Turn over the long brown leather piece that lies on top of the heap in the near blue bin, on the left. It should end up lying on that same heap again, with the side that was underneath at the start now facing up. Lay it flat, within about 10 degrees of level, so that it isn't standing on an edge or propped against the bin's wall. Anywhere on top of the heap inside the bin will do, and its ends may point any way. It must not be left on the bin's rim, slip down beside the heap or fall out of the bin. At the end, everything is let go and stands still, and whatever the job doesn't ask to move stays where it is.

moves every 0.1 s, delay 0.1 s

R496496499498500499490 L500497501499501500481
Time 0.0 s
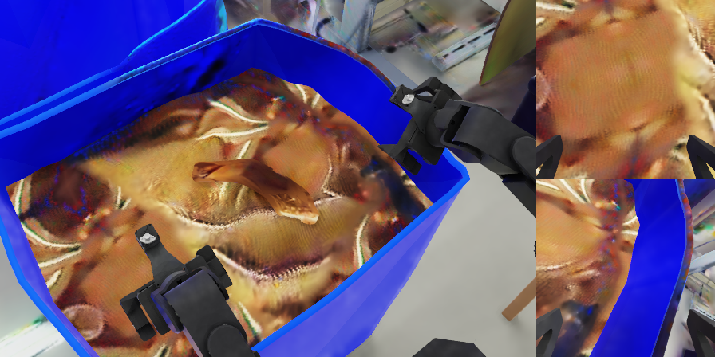C557 R553702406452563561548461578099e639704345 L461714337466583545581501559099e509710253

R491494497496501499490 L501493501499502499481
R477485495493501499495 L500485504498503499490
R463483490489501499500 L498477506498504500500
R454483488488501500500 L496468509499505500500
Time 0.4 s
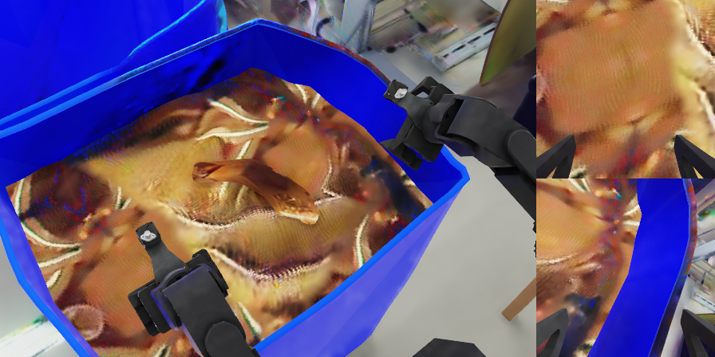C557 R548698405459571557549465580089e631704349 L462712338471586542582500557078e500705252

R456491488486502498500 L497466507497506500500e379435474
R465498490489501498500 L489472498492508509500e396434479
R464498490489500497500 L494469502494509506500
R474500497492499488500e507393621 L512470511496510497500
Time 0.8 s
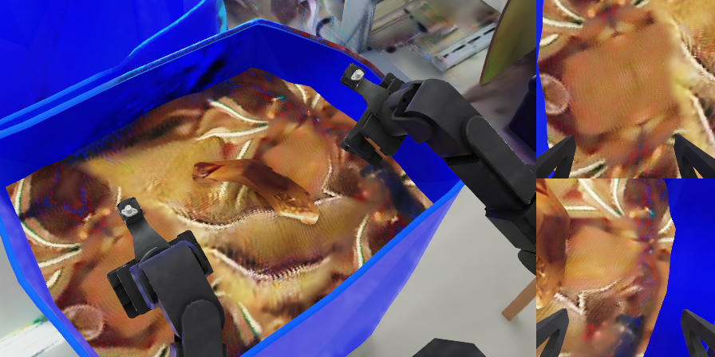C557 R532695397458581541552484584089e617695364 L461701340478589541585497552078e470685248

R481499505495501488500e487413583 L500469506495508503500e452441511
R474504499493501490500e467443544 L492466503496505503500e460441509
R471516491488502491500 L502472504494508499500
R474515494491503493500 L500472504496507502500
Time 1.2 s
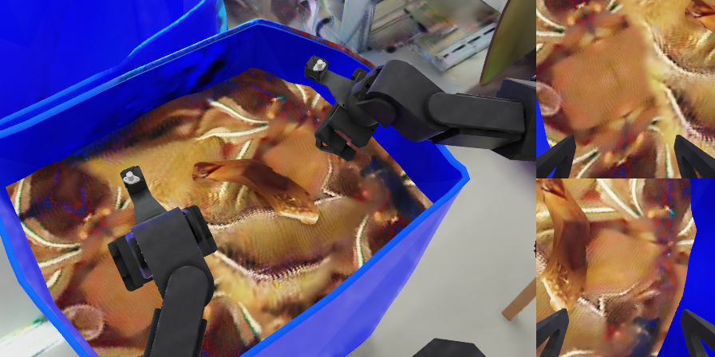C557 R524694397468589534552487584089e613670390 L462691343483591537589499545078e455667253

R469513492492502496500 L497474503497505501500e482458507
R470518492490502495500 L501480500495505499500e484458506
R471523492489503494500e464489500 L495476501496504502500
R472524493490503495500e466486501 L496479501497504501500
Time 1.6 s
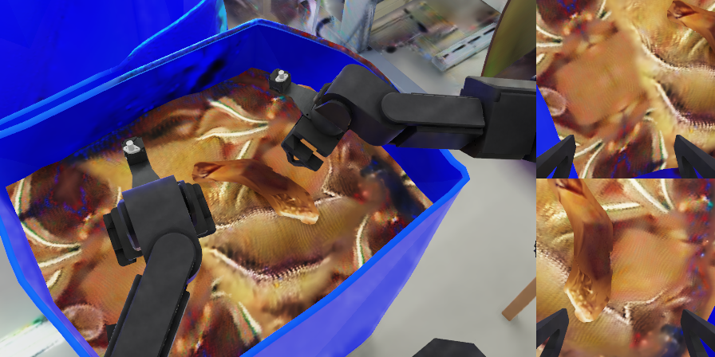C557 R513701393475594521553496584089e601668390 L462681345487593534593499538078e448651257

R476521500494503495500 L498486500497503499500
R480522498493503495500 L496490499496502500500e494474502
R487518495494502496500 L494493498e494475501
R492516498496502498500e487489502 L493495498
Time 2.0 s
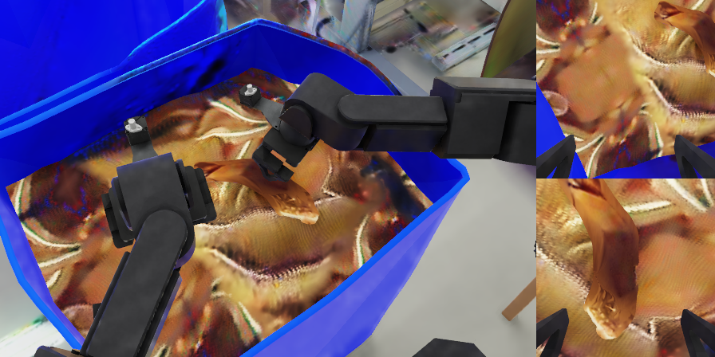C557 R504709391481597512556501583089e590665389 L463674346490594532595500532078e446642259

R495517498496502498500e491486504 L495499496
R499513505500501496500 L496500497
R498510505 L496499497498500499500e496477498
R497509499 L496498498e496472499
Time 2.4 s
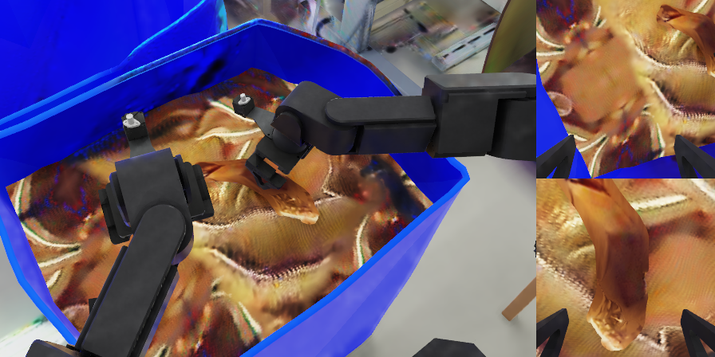C557 R503714391482598509557503582089e587663389 L464674346491594532595498531078e445639259

R496510496497501499500e491491501 L489495496498498504500
R496511495497501498500e490489502 L494500497
R497507503501500497500 L497503497
R494503502 L497500498e498480499
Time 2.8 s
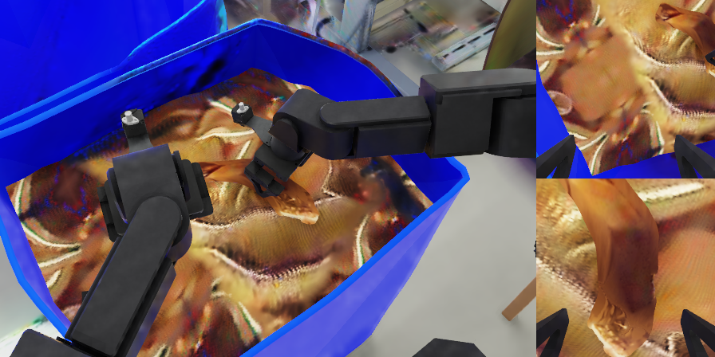C557 R502718389483598506557505582089e586662390 L463673346490595531595500531078e444632259

R496503499 L497500498e498480499
R497502498 L492497496
R498502499 L494500496
R498502499 L496500497
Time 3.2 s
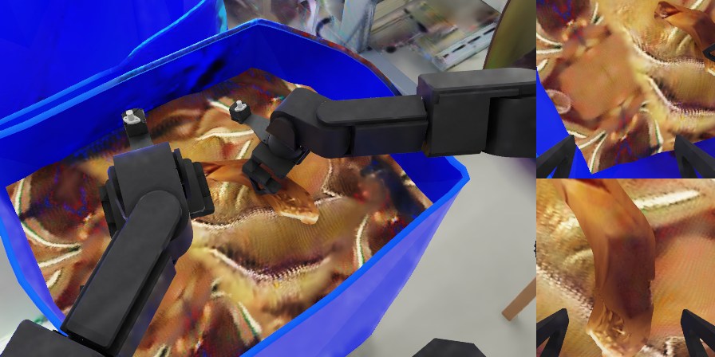C557 R502719390483598506557505582089e585661389 L463672346490595530595500531078e444628260

R498502498 L498502497
R498501498 L499501498
R498501498e496495501
hold
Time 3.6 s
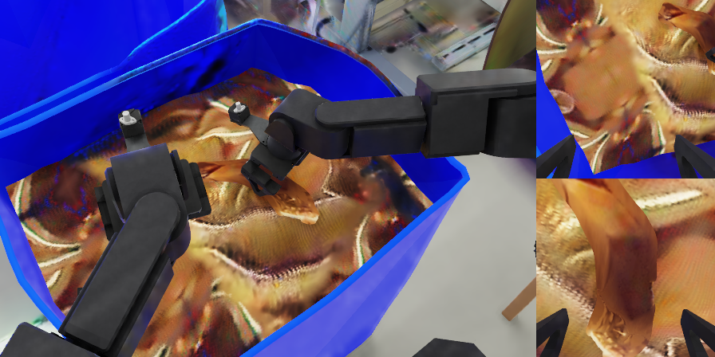C557 R501719390483598505557505582089e585661389 L462672346489595530595500532078e444628259

R500498503
R500498501
hold
hold
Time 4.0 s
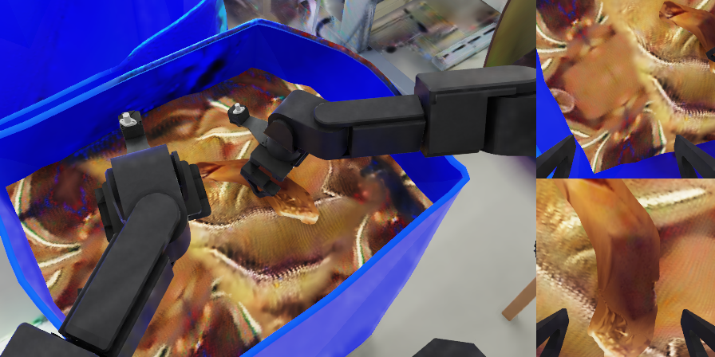C557 R501719390484598506557505582089e584660390 L462673346489595530595501532078e444628259

hold
hold
hold
hold
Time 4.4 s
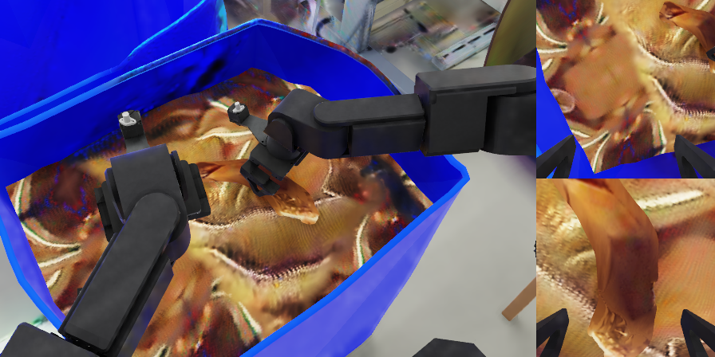C557 R501719390484598506557505582089e584660390 L462673346489595530595501532078e444628259

hold
R499510500501500500500
R498517500
R500518498500501498500
R501520495
R502522494
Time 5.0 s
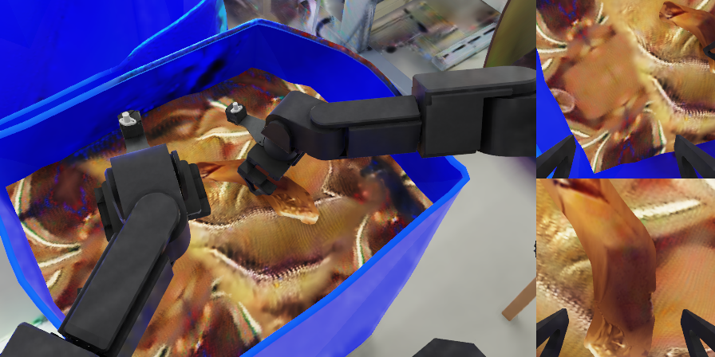C557 R500721391482598508557503582089e583661389 L462673346489595530595501532078e444628259

R504522494
R504520495499501498500
R502516495e497503497
R502516494e497502497
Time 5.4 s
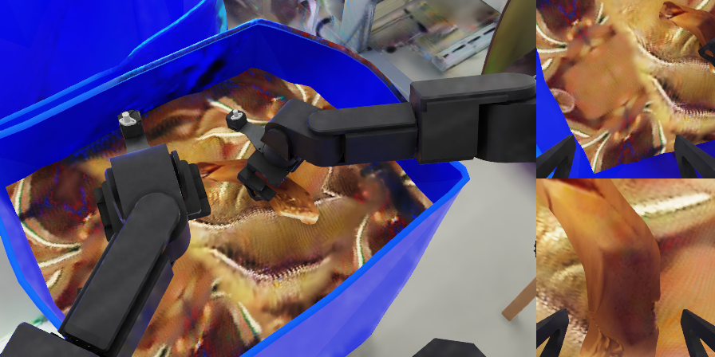C557 R500726391483598508558503581089e582662388 L462673346489595530595501532078e444628259

R502514496
R501512497
R501511496
R501509495
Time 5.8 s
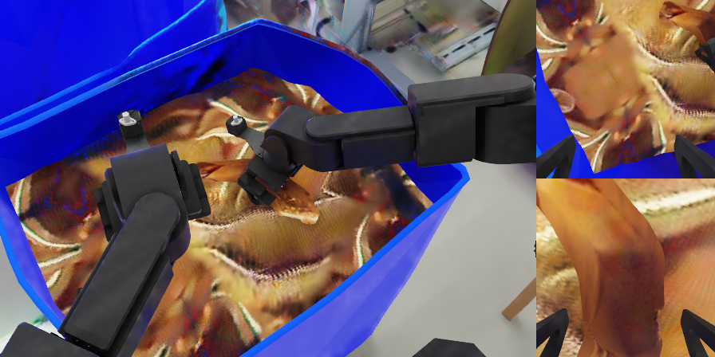C557 R500728391483598509558502581089e581662387 L462673346489595530595501532078e444628259

R502509494
R502508494
R502508494
R502507495
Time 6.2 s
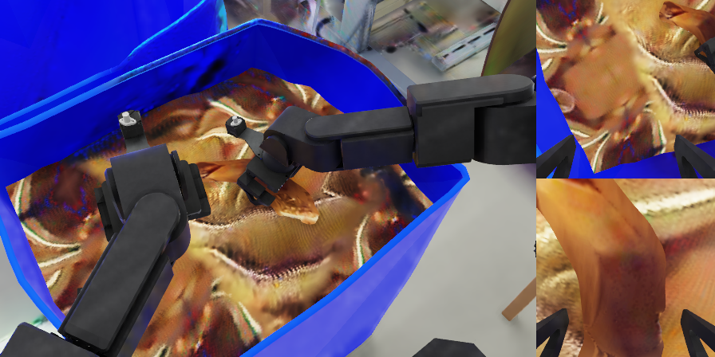C557 R500729391483598509558502581089e581663387 L462673346489595530595501532078e444628259

R502506496
R502505496
R502505496
R502504497
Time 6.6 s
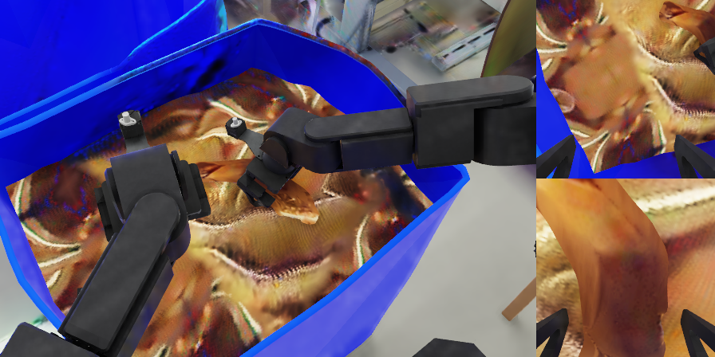C557 R500729391483598509558502581089e581663387 L462673346489595530595501532078e444628259

R502504497
R502503497
R502503497
R501503497500500500460
R501503497500500500460
R505504501500500499470
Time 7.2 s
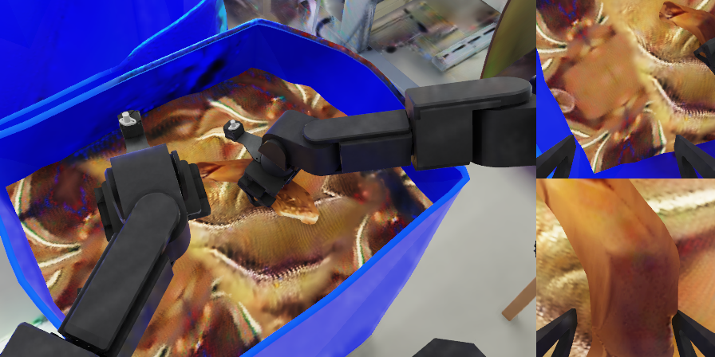C557 R498729389482598508557503582068e580663387 L462673346489595530595501532078e444628259

R507503504500500499484
R507503504500501499486
R507503505500501499486
R507503504500501499486
R507498505 L500499502502500498500
R507491504499501500490 L500498505503500496500
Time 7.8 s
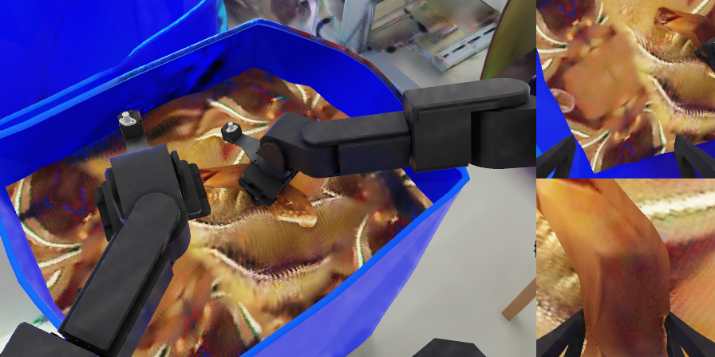C557 R498729388482598508557503582059e581663387 L463673346491595530595499532078e444628259

R506478504497501502490 L499497509507499493500
R503466505495501504490 L497496513510498491500e500502492
R495455506493502508490 L496500513510497489500e500506491
R486447505491502511490 L493497514511496489500
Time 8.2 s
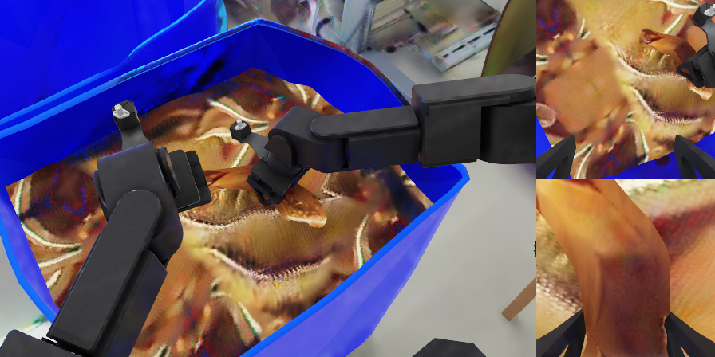C557 R502727387484599500559510581059e584663388 L464670350500591541594486531078e444629257

R482444506489502513490 L496496516512496487500
R482446508488502515490 L496499515512497487500
R485451509488503515490 L495499516512497486500
R487454508488504514490 L494499516512496486500
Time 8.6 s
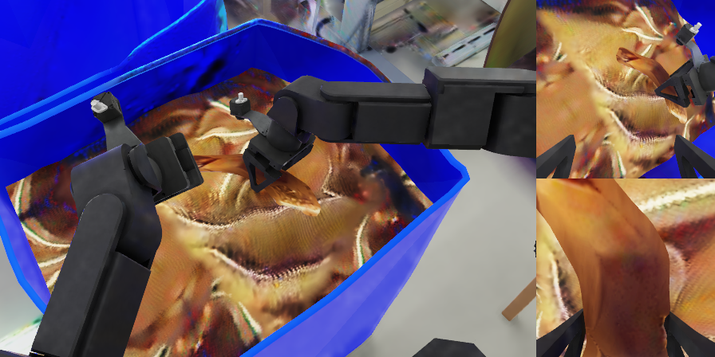C557 R498713385471594480558534574059e588662390 L464667357514581557589465527078e444634254

R487455505487503513490e509491507 L494499517512496487500
R488456503487503513490e507491506 L498499518512497486500
R489458508489504512490 L499498519512498486500
R488454509487504513490 L502499521512498486500
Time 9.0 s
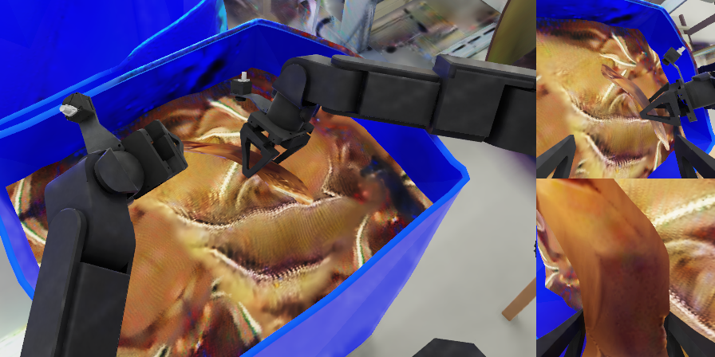C557 R493700382456580460554560559059e591662391 L461663364526563574579443521078e446643252

R488456507487504513490 L503500521512498485500e509534509
R489460507486505513490 L503500520512498485500e511535509
R489462503485504512490 L502500521513498485500
R489464503485504512490e500501499 L501500520513498486500
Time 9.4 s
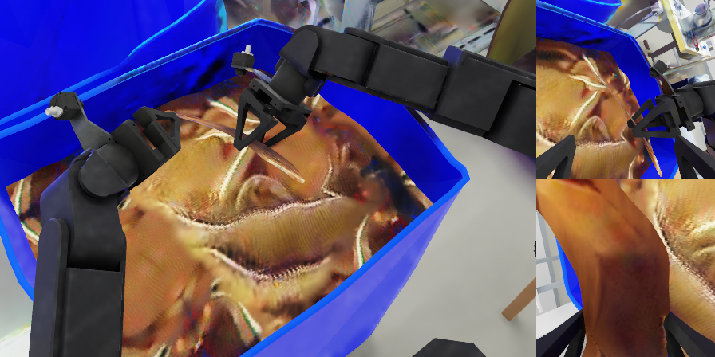C557 R491688383444564448547577544059e593663391 L462660371533544583569428511078e448651254

R486460500486503513490e496500499 L499500520512498485500
R486461501487503512490 L500502520511498485500
R486459500485503512490 L500501521512497485500
R486461498485503512490 L501501520512498485500
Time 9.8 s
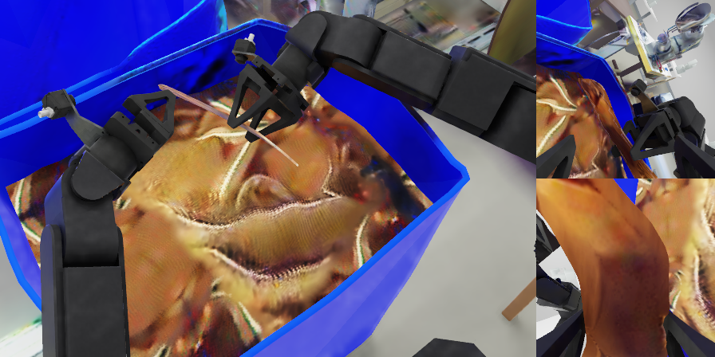C557 R488677382434542438537590523059e593666389 L462657378537521590555417497078e452660258

R487463499486503512490 L501504518511499485500e521535519
R489467500488503511490 L499505516509498487500e522533518
R491472500491503508490 L500505514507498489500
R492474500493502507490 L500506511506498492500
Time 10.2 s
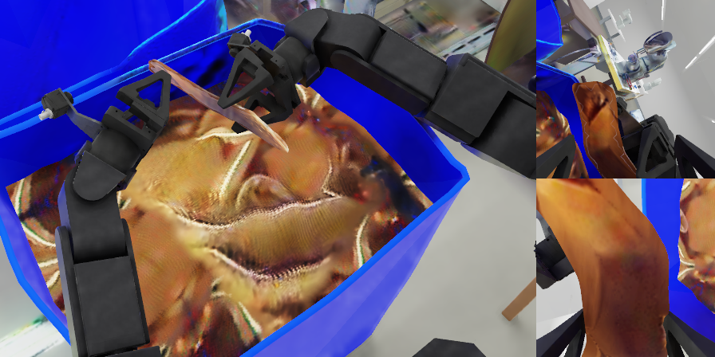C557 R484667380428521434526597503059e591670386 L462654384538500592541410483078e457669265

R493474500494501507490e488509490 L498505509505498493500
R494477500495501506490e487509489 L501507507503499493500
R493479499495501507490 L502507506503499493500e515519510
R495481500496501506490 L502506506503500494500e517520510
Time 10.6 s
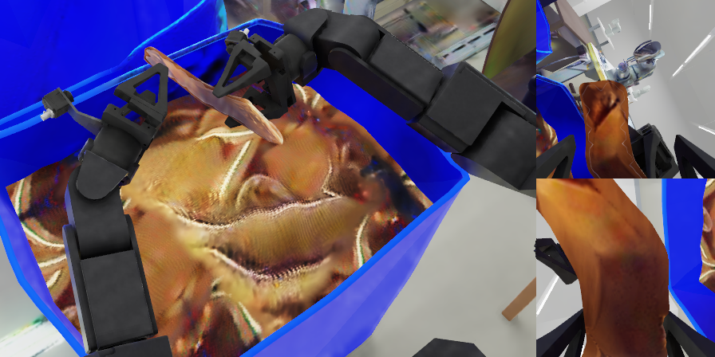C557 R483663380426512434521598494059e588674383 L461653387536491593535409477078e460673268

R496482502498501504490 L502508506502500495500
R496482501498501504490 L501509505501499496500
R495480501497501505490 L499507504502498496500
R496481500498501505490e489504493 L502508505502499496500
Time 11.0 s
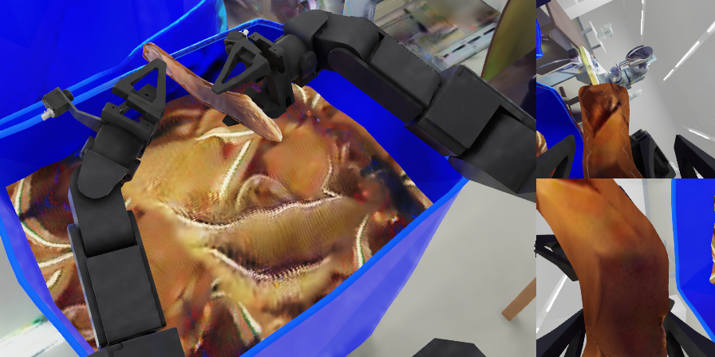C557 R482660380425506434517598489059e587676381 L461652388536485592532409473078e463676271

R496485500499500503490e490503494 L504509504500500496500
R497486499499500504490 L502510502499500497500
R498486501501500503490 L501509501e508510502
R498487502 L501508501e508510502
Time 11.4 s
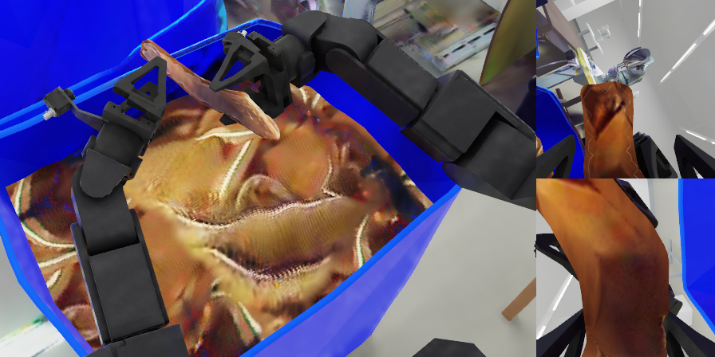C557 R481660379425504434517598487059e585677379 L461652389535483592530409472078e464677272

R498487502 L502509502
R498488501 L503508501
R498490501 L501504501
R498492501
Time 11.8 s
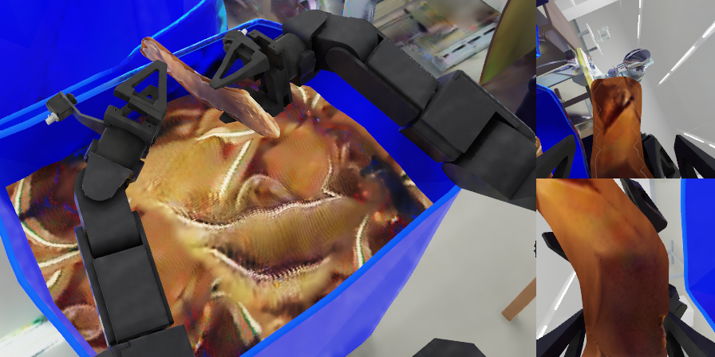C557 R481659380424503435516598486059e585677379 L461654389535483592529408472078e465679272

R499493501
R500497501
hold
hold
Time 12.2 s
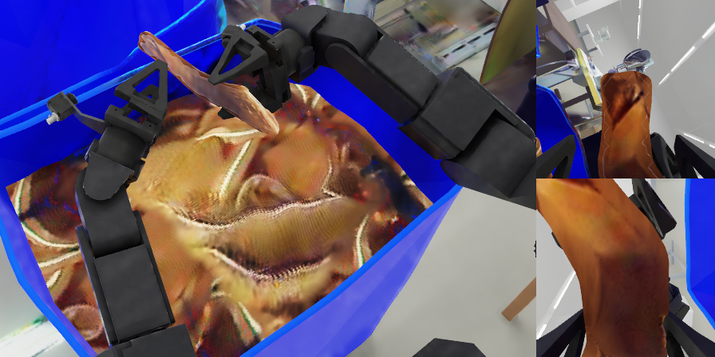C557 R481657380425503434515598487059e585676380 L461654389534483592529408472078e466679273

hold
L505500506
L509499511
L512498513499500500500
L509496511
L508494509
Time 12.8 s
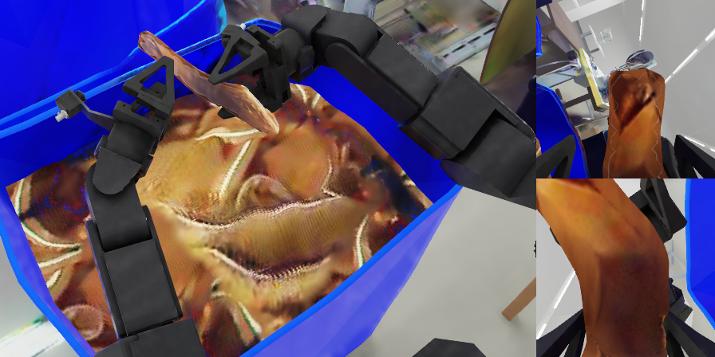C557 R481657380425503434515598487059e585676380 L464656393533484593528407475078e467680275

L507492510
L506491510
L506491510
L506492510
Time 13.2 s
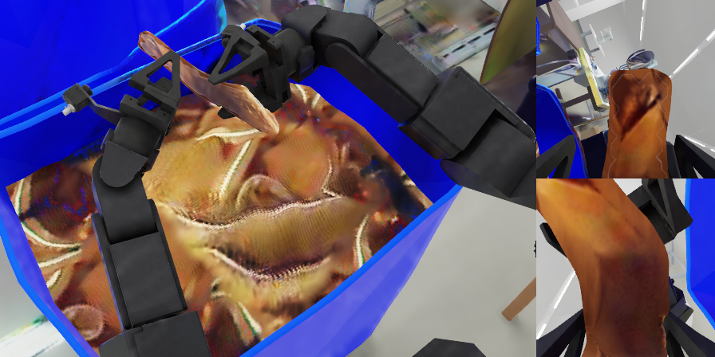C557 R481657380425503434515598487059e585676380 L465655395533484593528407474078e468680277

L506492510
L504492507
L503492504
L502493503
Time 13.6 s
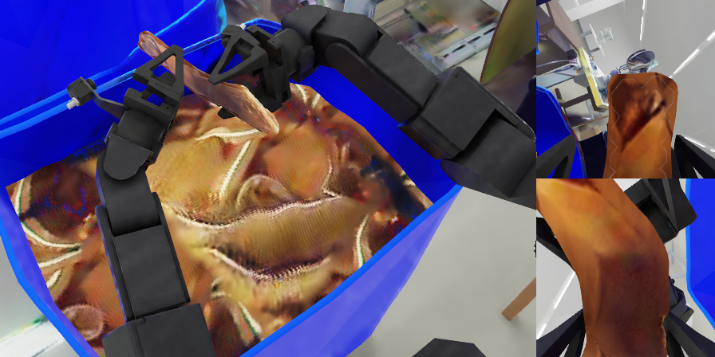C557 R481657380425503434515598487059e585676380 L466655397533484593527407475078e468679279

L502492502
L502492502
L503492502
L502494502
L501497501
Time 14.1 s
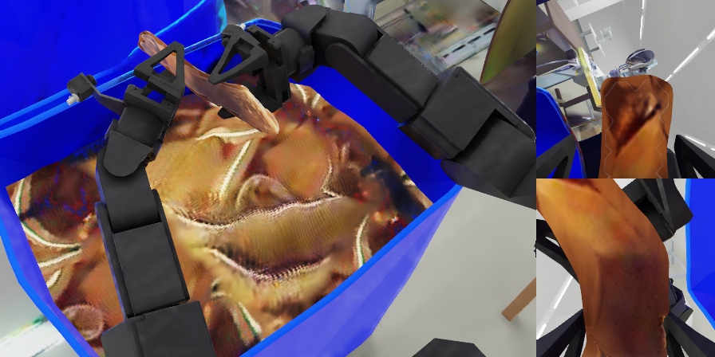C557 R481657380425503434515598487059e585676380 L466654398534484593528408474078e468679280

hold
hold
hold
L500499500500500500460
L499499500500500500460
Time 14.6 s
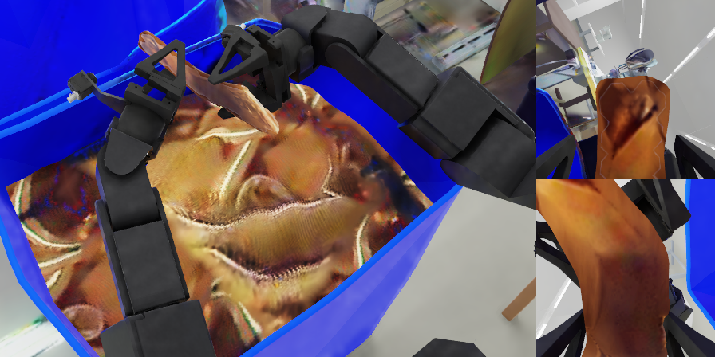C557 R481657380425503434515598487059e585676380 L467653398534484593528408474071e468678280

L500499499500500500471
L499502499499500500488
L499502499499500500489
L499502500500500500489
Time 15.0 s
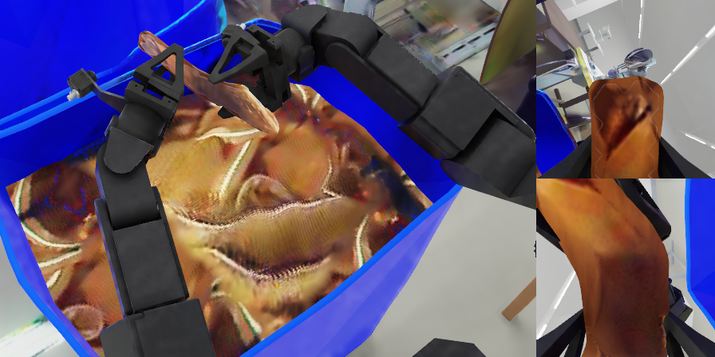C557 R481657380424503435515598487059e585676380 L467653398535484592529408473047e468678280

L500501500500500500489
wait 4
R500500499500500500531
R500500499500500500531
R500500499500500500523
R500501499500500500505
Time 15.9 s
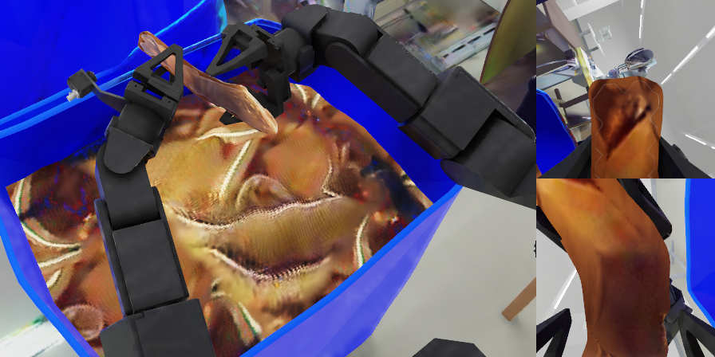C557 R481657380424503435515598487086e585676380 L467653398534484593529408473047e468678280

hold
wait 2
R504501503 L496502495498500502490
R509501507 L493503491497501504490
R519499516 L484507481493501508490
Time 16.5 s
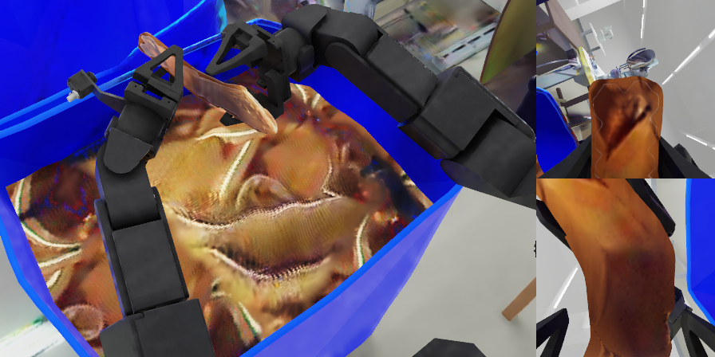C557 R481656380425502434514598487089e585676380 L466654398535486593529408475047e467678279

R528496526 L476511475490500511490
R522498525 L483501481495500508490
R521493523 L491501487495501508490
R523487521 L496508489492503511490
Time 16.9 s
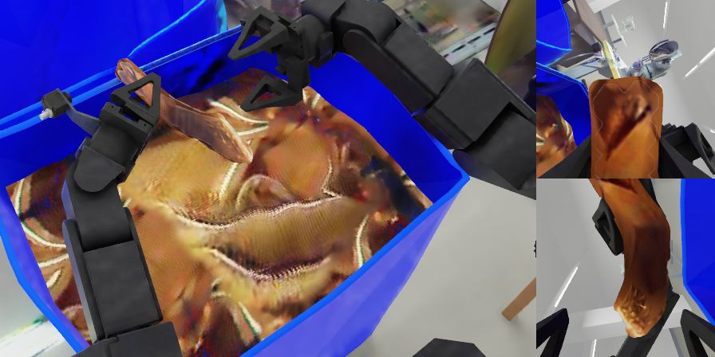C557 R489656386425503434515598487089e590675383 L459661390535502594539409487047e462674271

R518488520 L495501491495502509490
R515491520501503501500 L488502492494500510490
R511493512 L493509493491501513490
R509495509 L493513492489502513490e492488496
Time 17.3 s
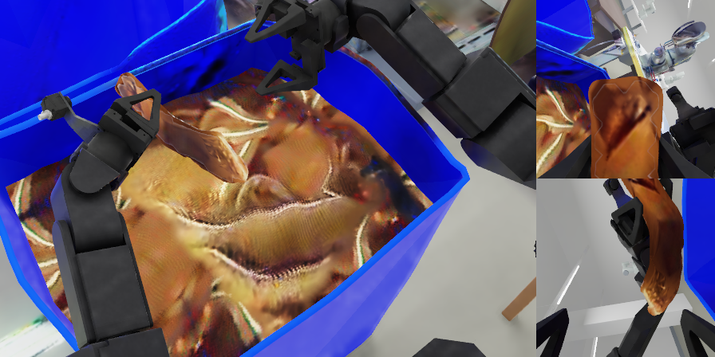C557 R494652390425502434514598487089e594674385 L457667388536518591550414497047e459671269

R507496509 L491514490489502514490e492488496
R504496506 L492511493490502513490
R503497505 L491513492489502514490
R504497506 L489514492489502514490
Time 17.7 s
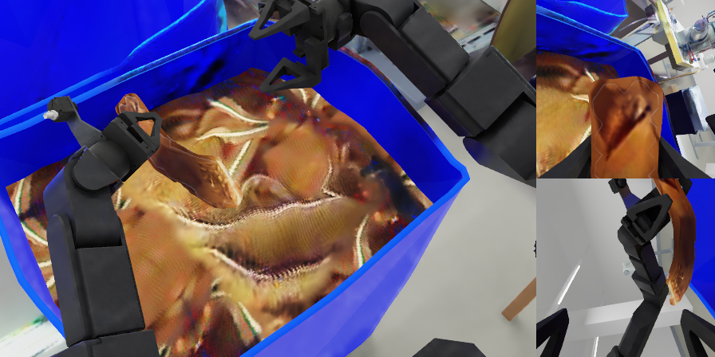C557 R495652391425502434514598487089e595673385 L454677384533544583567427512047e456666268

R503498505 L489515491489502513490
R502499504 L489516492489501513490
L489516492489501513490
L489516491488502513490
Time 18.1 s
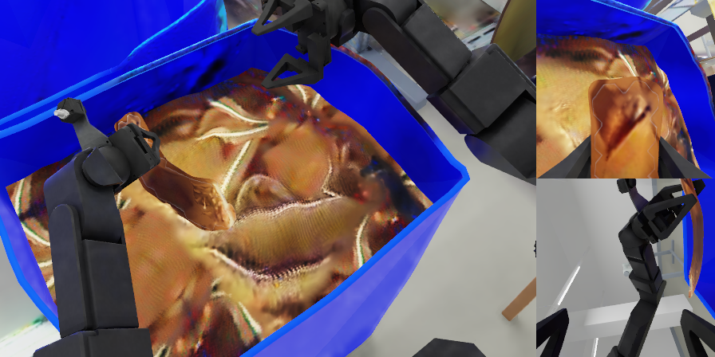C557 R496651393424502435514598487089e595673386 L453685381527561574579442520047e454662269

L487517491488501513490
L486518492488500513490
L487521491488501513490
L489526493488501513490e502499508
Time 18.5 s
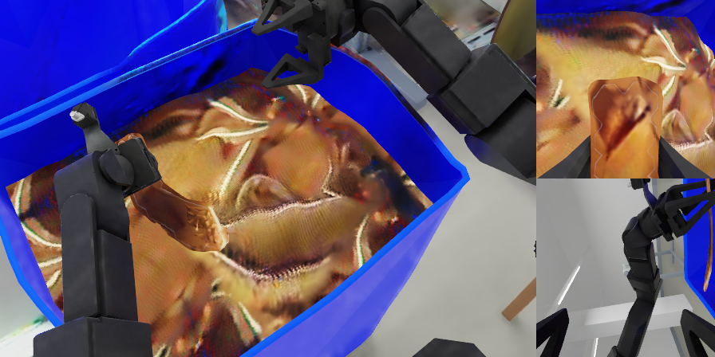C557 R496651393424502435514598487089e595673386 L450695378515578561589462527047e453658271

L490530495489501513490e504503511
L500521500494501505490
L506525501493502505490
L503530500491502508490
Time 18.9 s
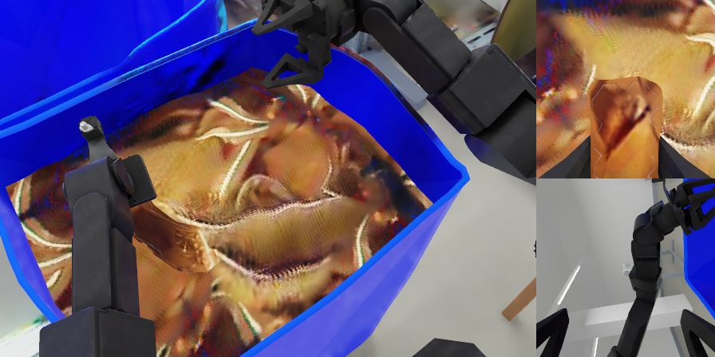C557 R496651392424502435514598487089e595673386 L445705375502587549593481530047e453658274

L503528499492501506490
L503528501493501505490
L501528500493501506490
L502530499493501505490
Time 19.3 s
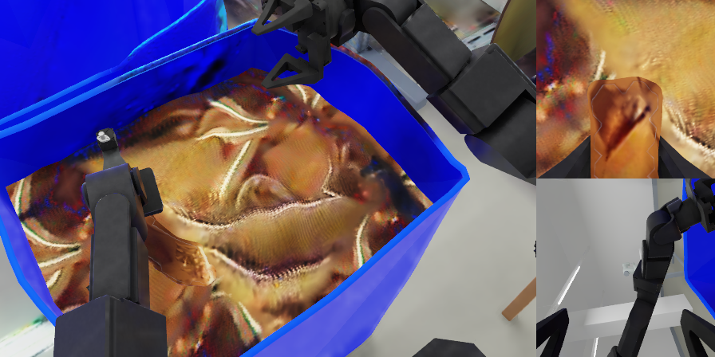C557 R496651392424502435514598487089e595673386 L444716373493592538595495530047e455659278

L504516501496501503490
L504514501
L504515502
L504518501498501500490
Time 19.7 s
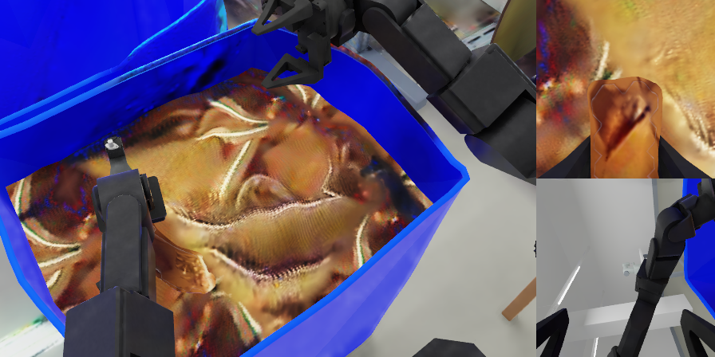C557 R496651392424502435514598487089e595673386 L443722373489593534595501530047e456660281

L506519499
L506515500e507510503
L506513500
L507512501500499498490
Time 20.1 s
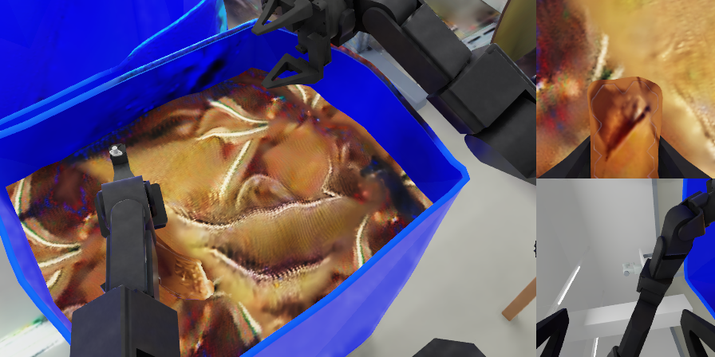C557 R496651392424502435514598487089e595673386 L443727373487594532596503529047e457661282

L504509502
L504508503500500500490
L505507502
L505507501
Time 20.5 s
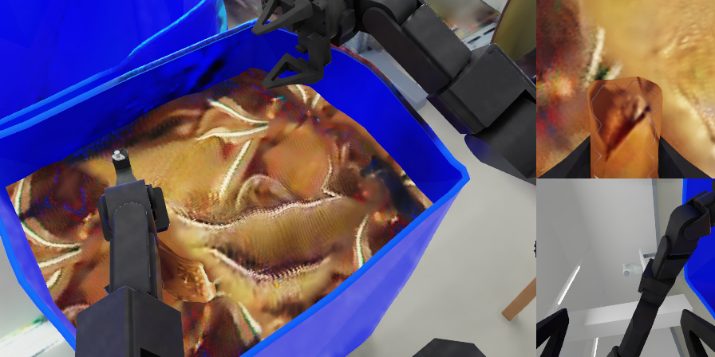C557 R496651393424502435514598487089e595673386 L443730373487594532596504529047e458663283

L505506501
L505506501
L505505501
L505505501
L505506500
L505505501
L505505500499500499532
L505505500499500499532
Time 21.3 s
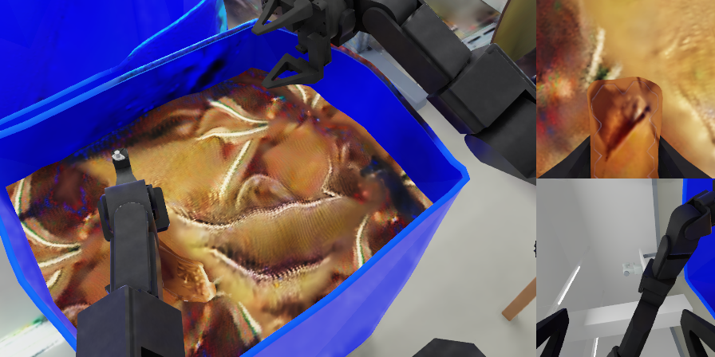C557 R496651393424502435514598487089e595673386 L443729373487594532595503530051e459663283

L505506500499500499523
L509506501500501498506
L510505501
L510506501
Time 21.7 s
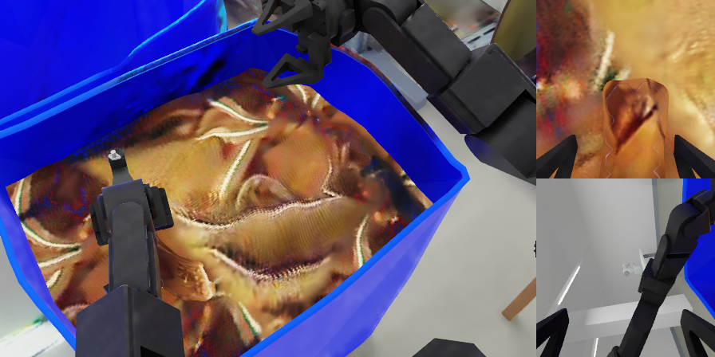C557 R496651393424502435514598487089e595673386 L442729373486594532595504531076e458663283

L509505501
L508499501
L508493501
L507477499
L505462499
L503446497503501501500
L493436491503499502500
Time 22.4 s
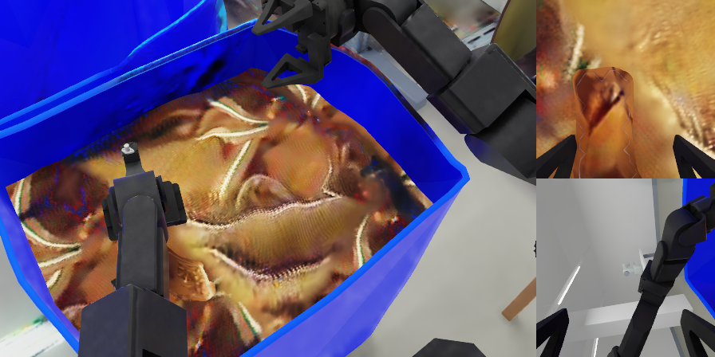C557 R496651393424502435514598487089e595673386 L449725372489595528596502529077e458662282

L490437495505500502500
L492447500506500502500
L494469500504499501500
L491480500503499501500
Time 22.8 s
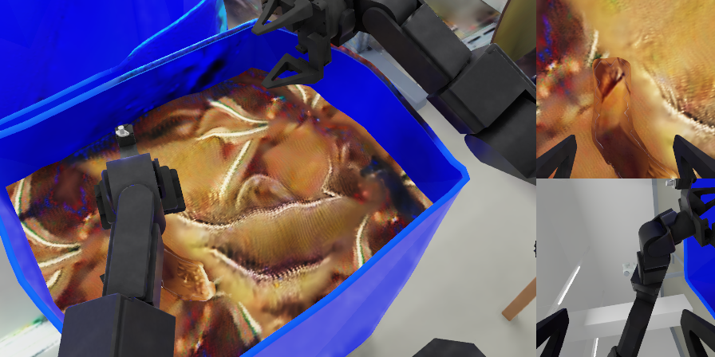C557 R496651393424502435514598487089e595673386 L450710369489595529596502528077e454658277

L487484500503498502500
L487484500503498502500
L487484499502498502500
L487484499502498501500
L489486500502499501500
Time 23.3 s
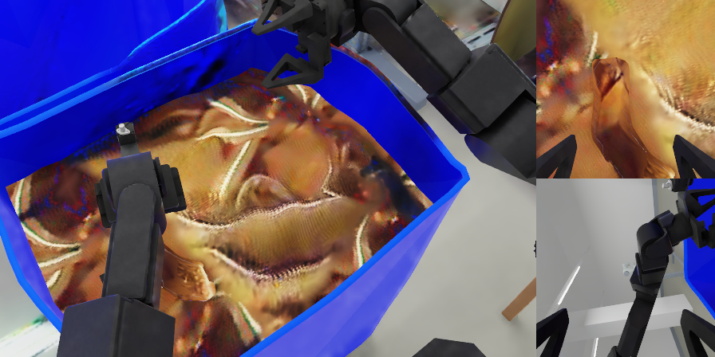C557 R496651393424502435514598487089e595673386 L448708369488595530596503529077e453657277

L494492500
L499498500
hold
hold
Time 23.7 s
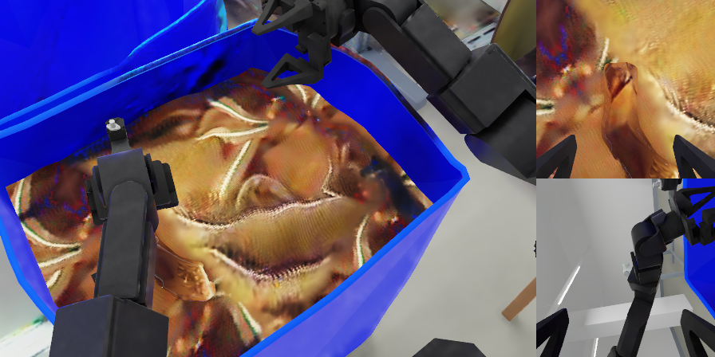C557 R496651393424502435514598487089e595673386 L447706369488594531596503529077e453656276

hold
hold
hold
hold
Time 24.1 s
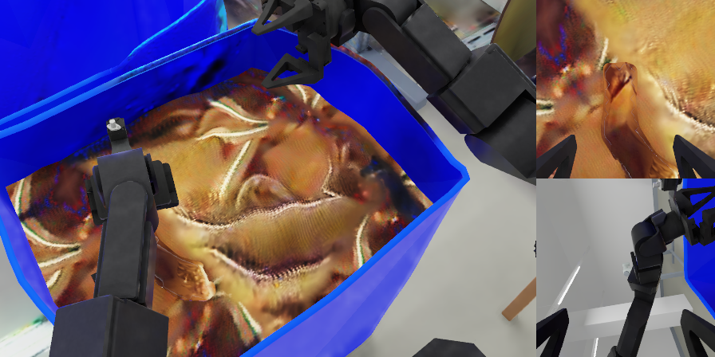C557 R496651393424502435514598487089e595673386 L447706369488594531596503529077e453656276

hold
hold
hold
hold
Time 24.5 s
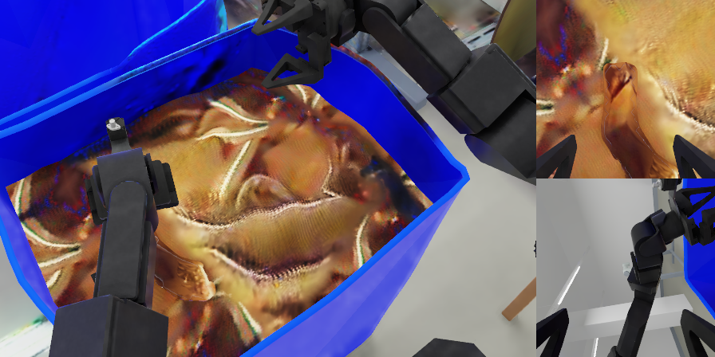C557 R496651393424502435514598487089e595673386 L447706369488594531596503529077e453656276

hold
hold
hold
hold
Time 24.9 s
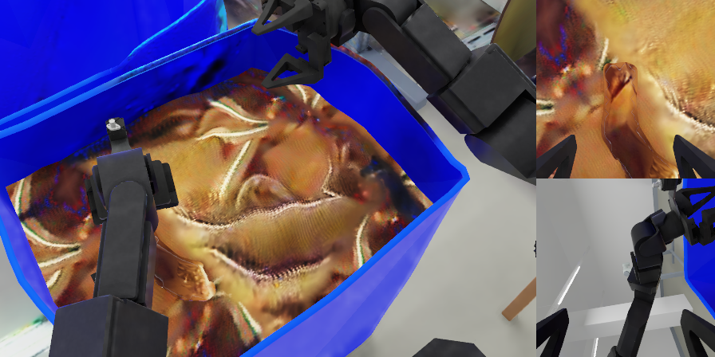C557 R496651393424502435514598487089e595673386 L447706369488594531596503529077e453656276

done
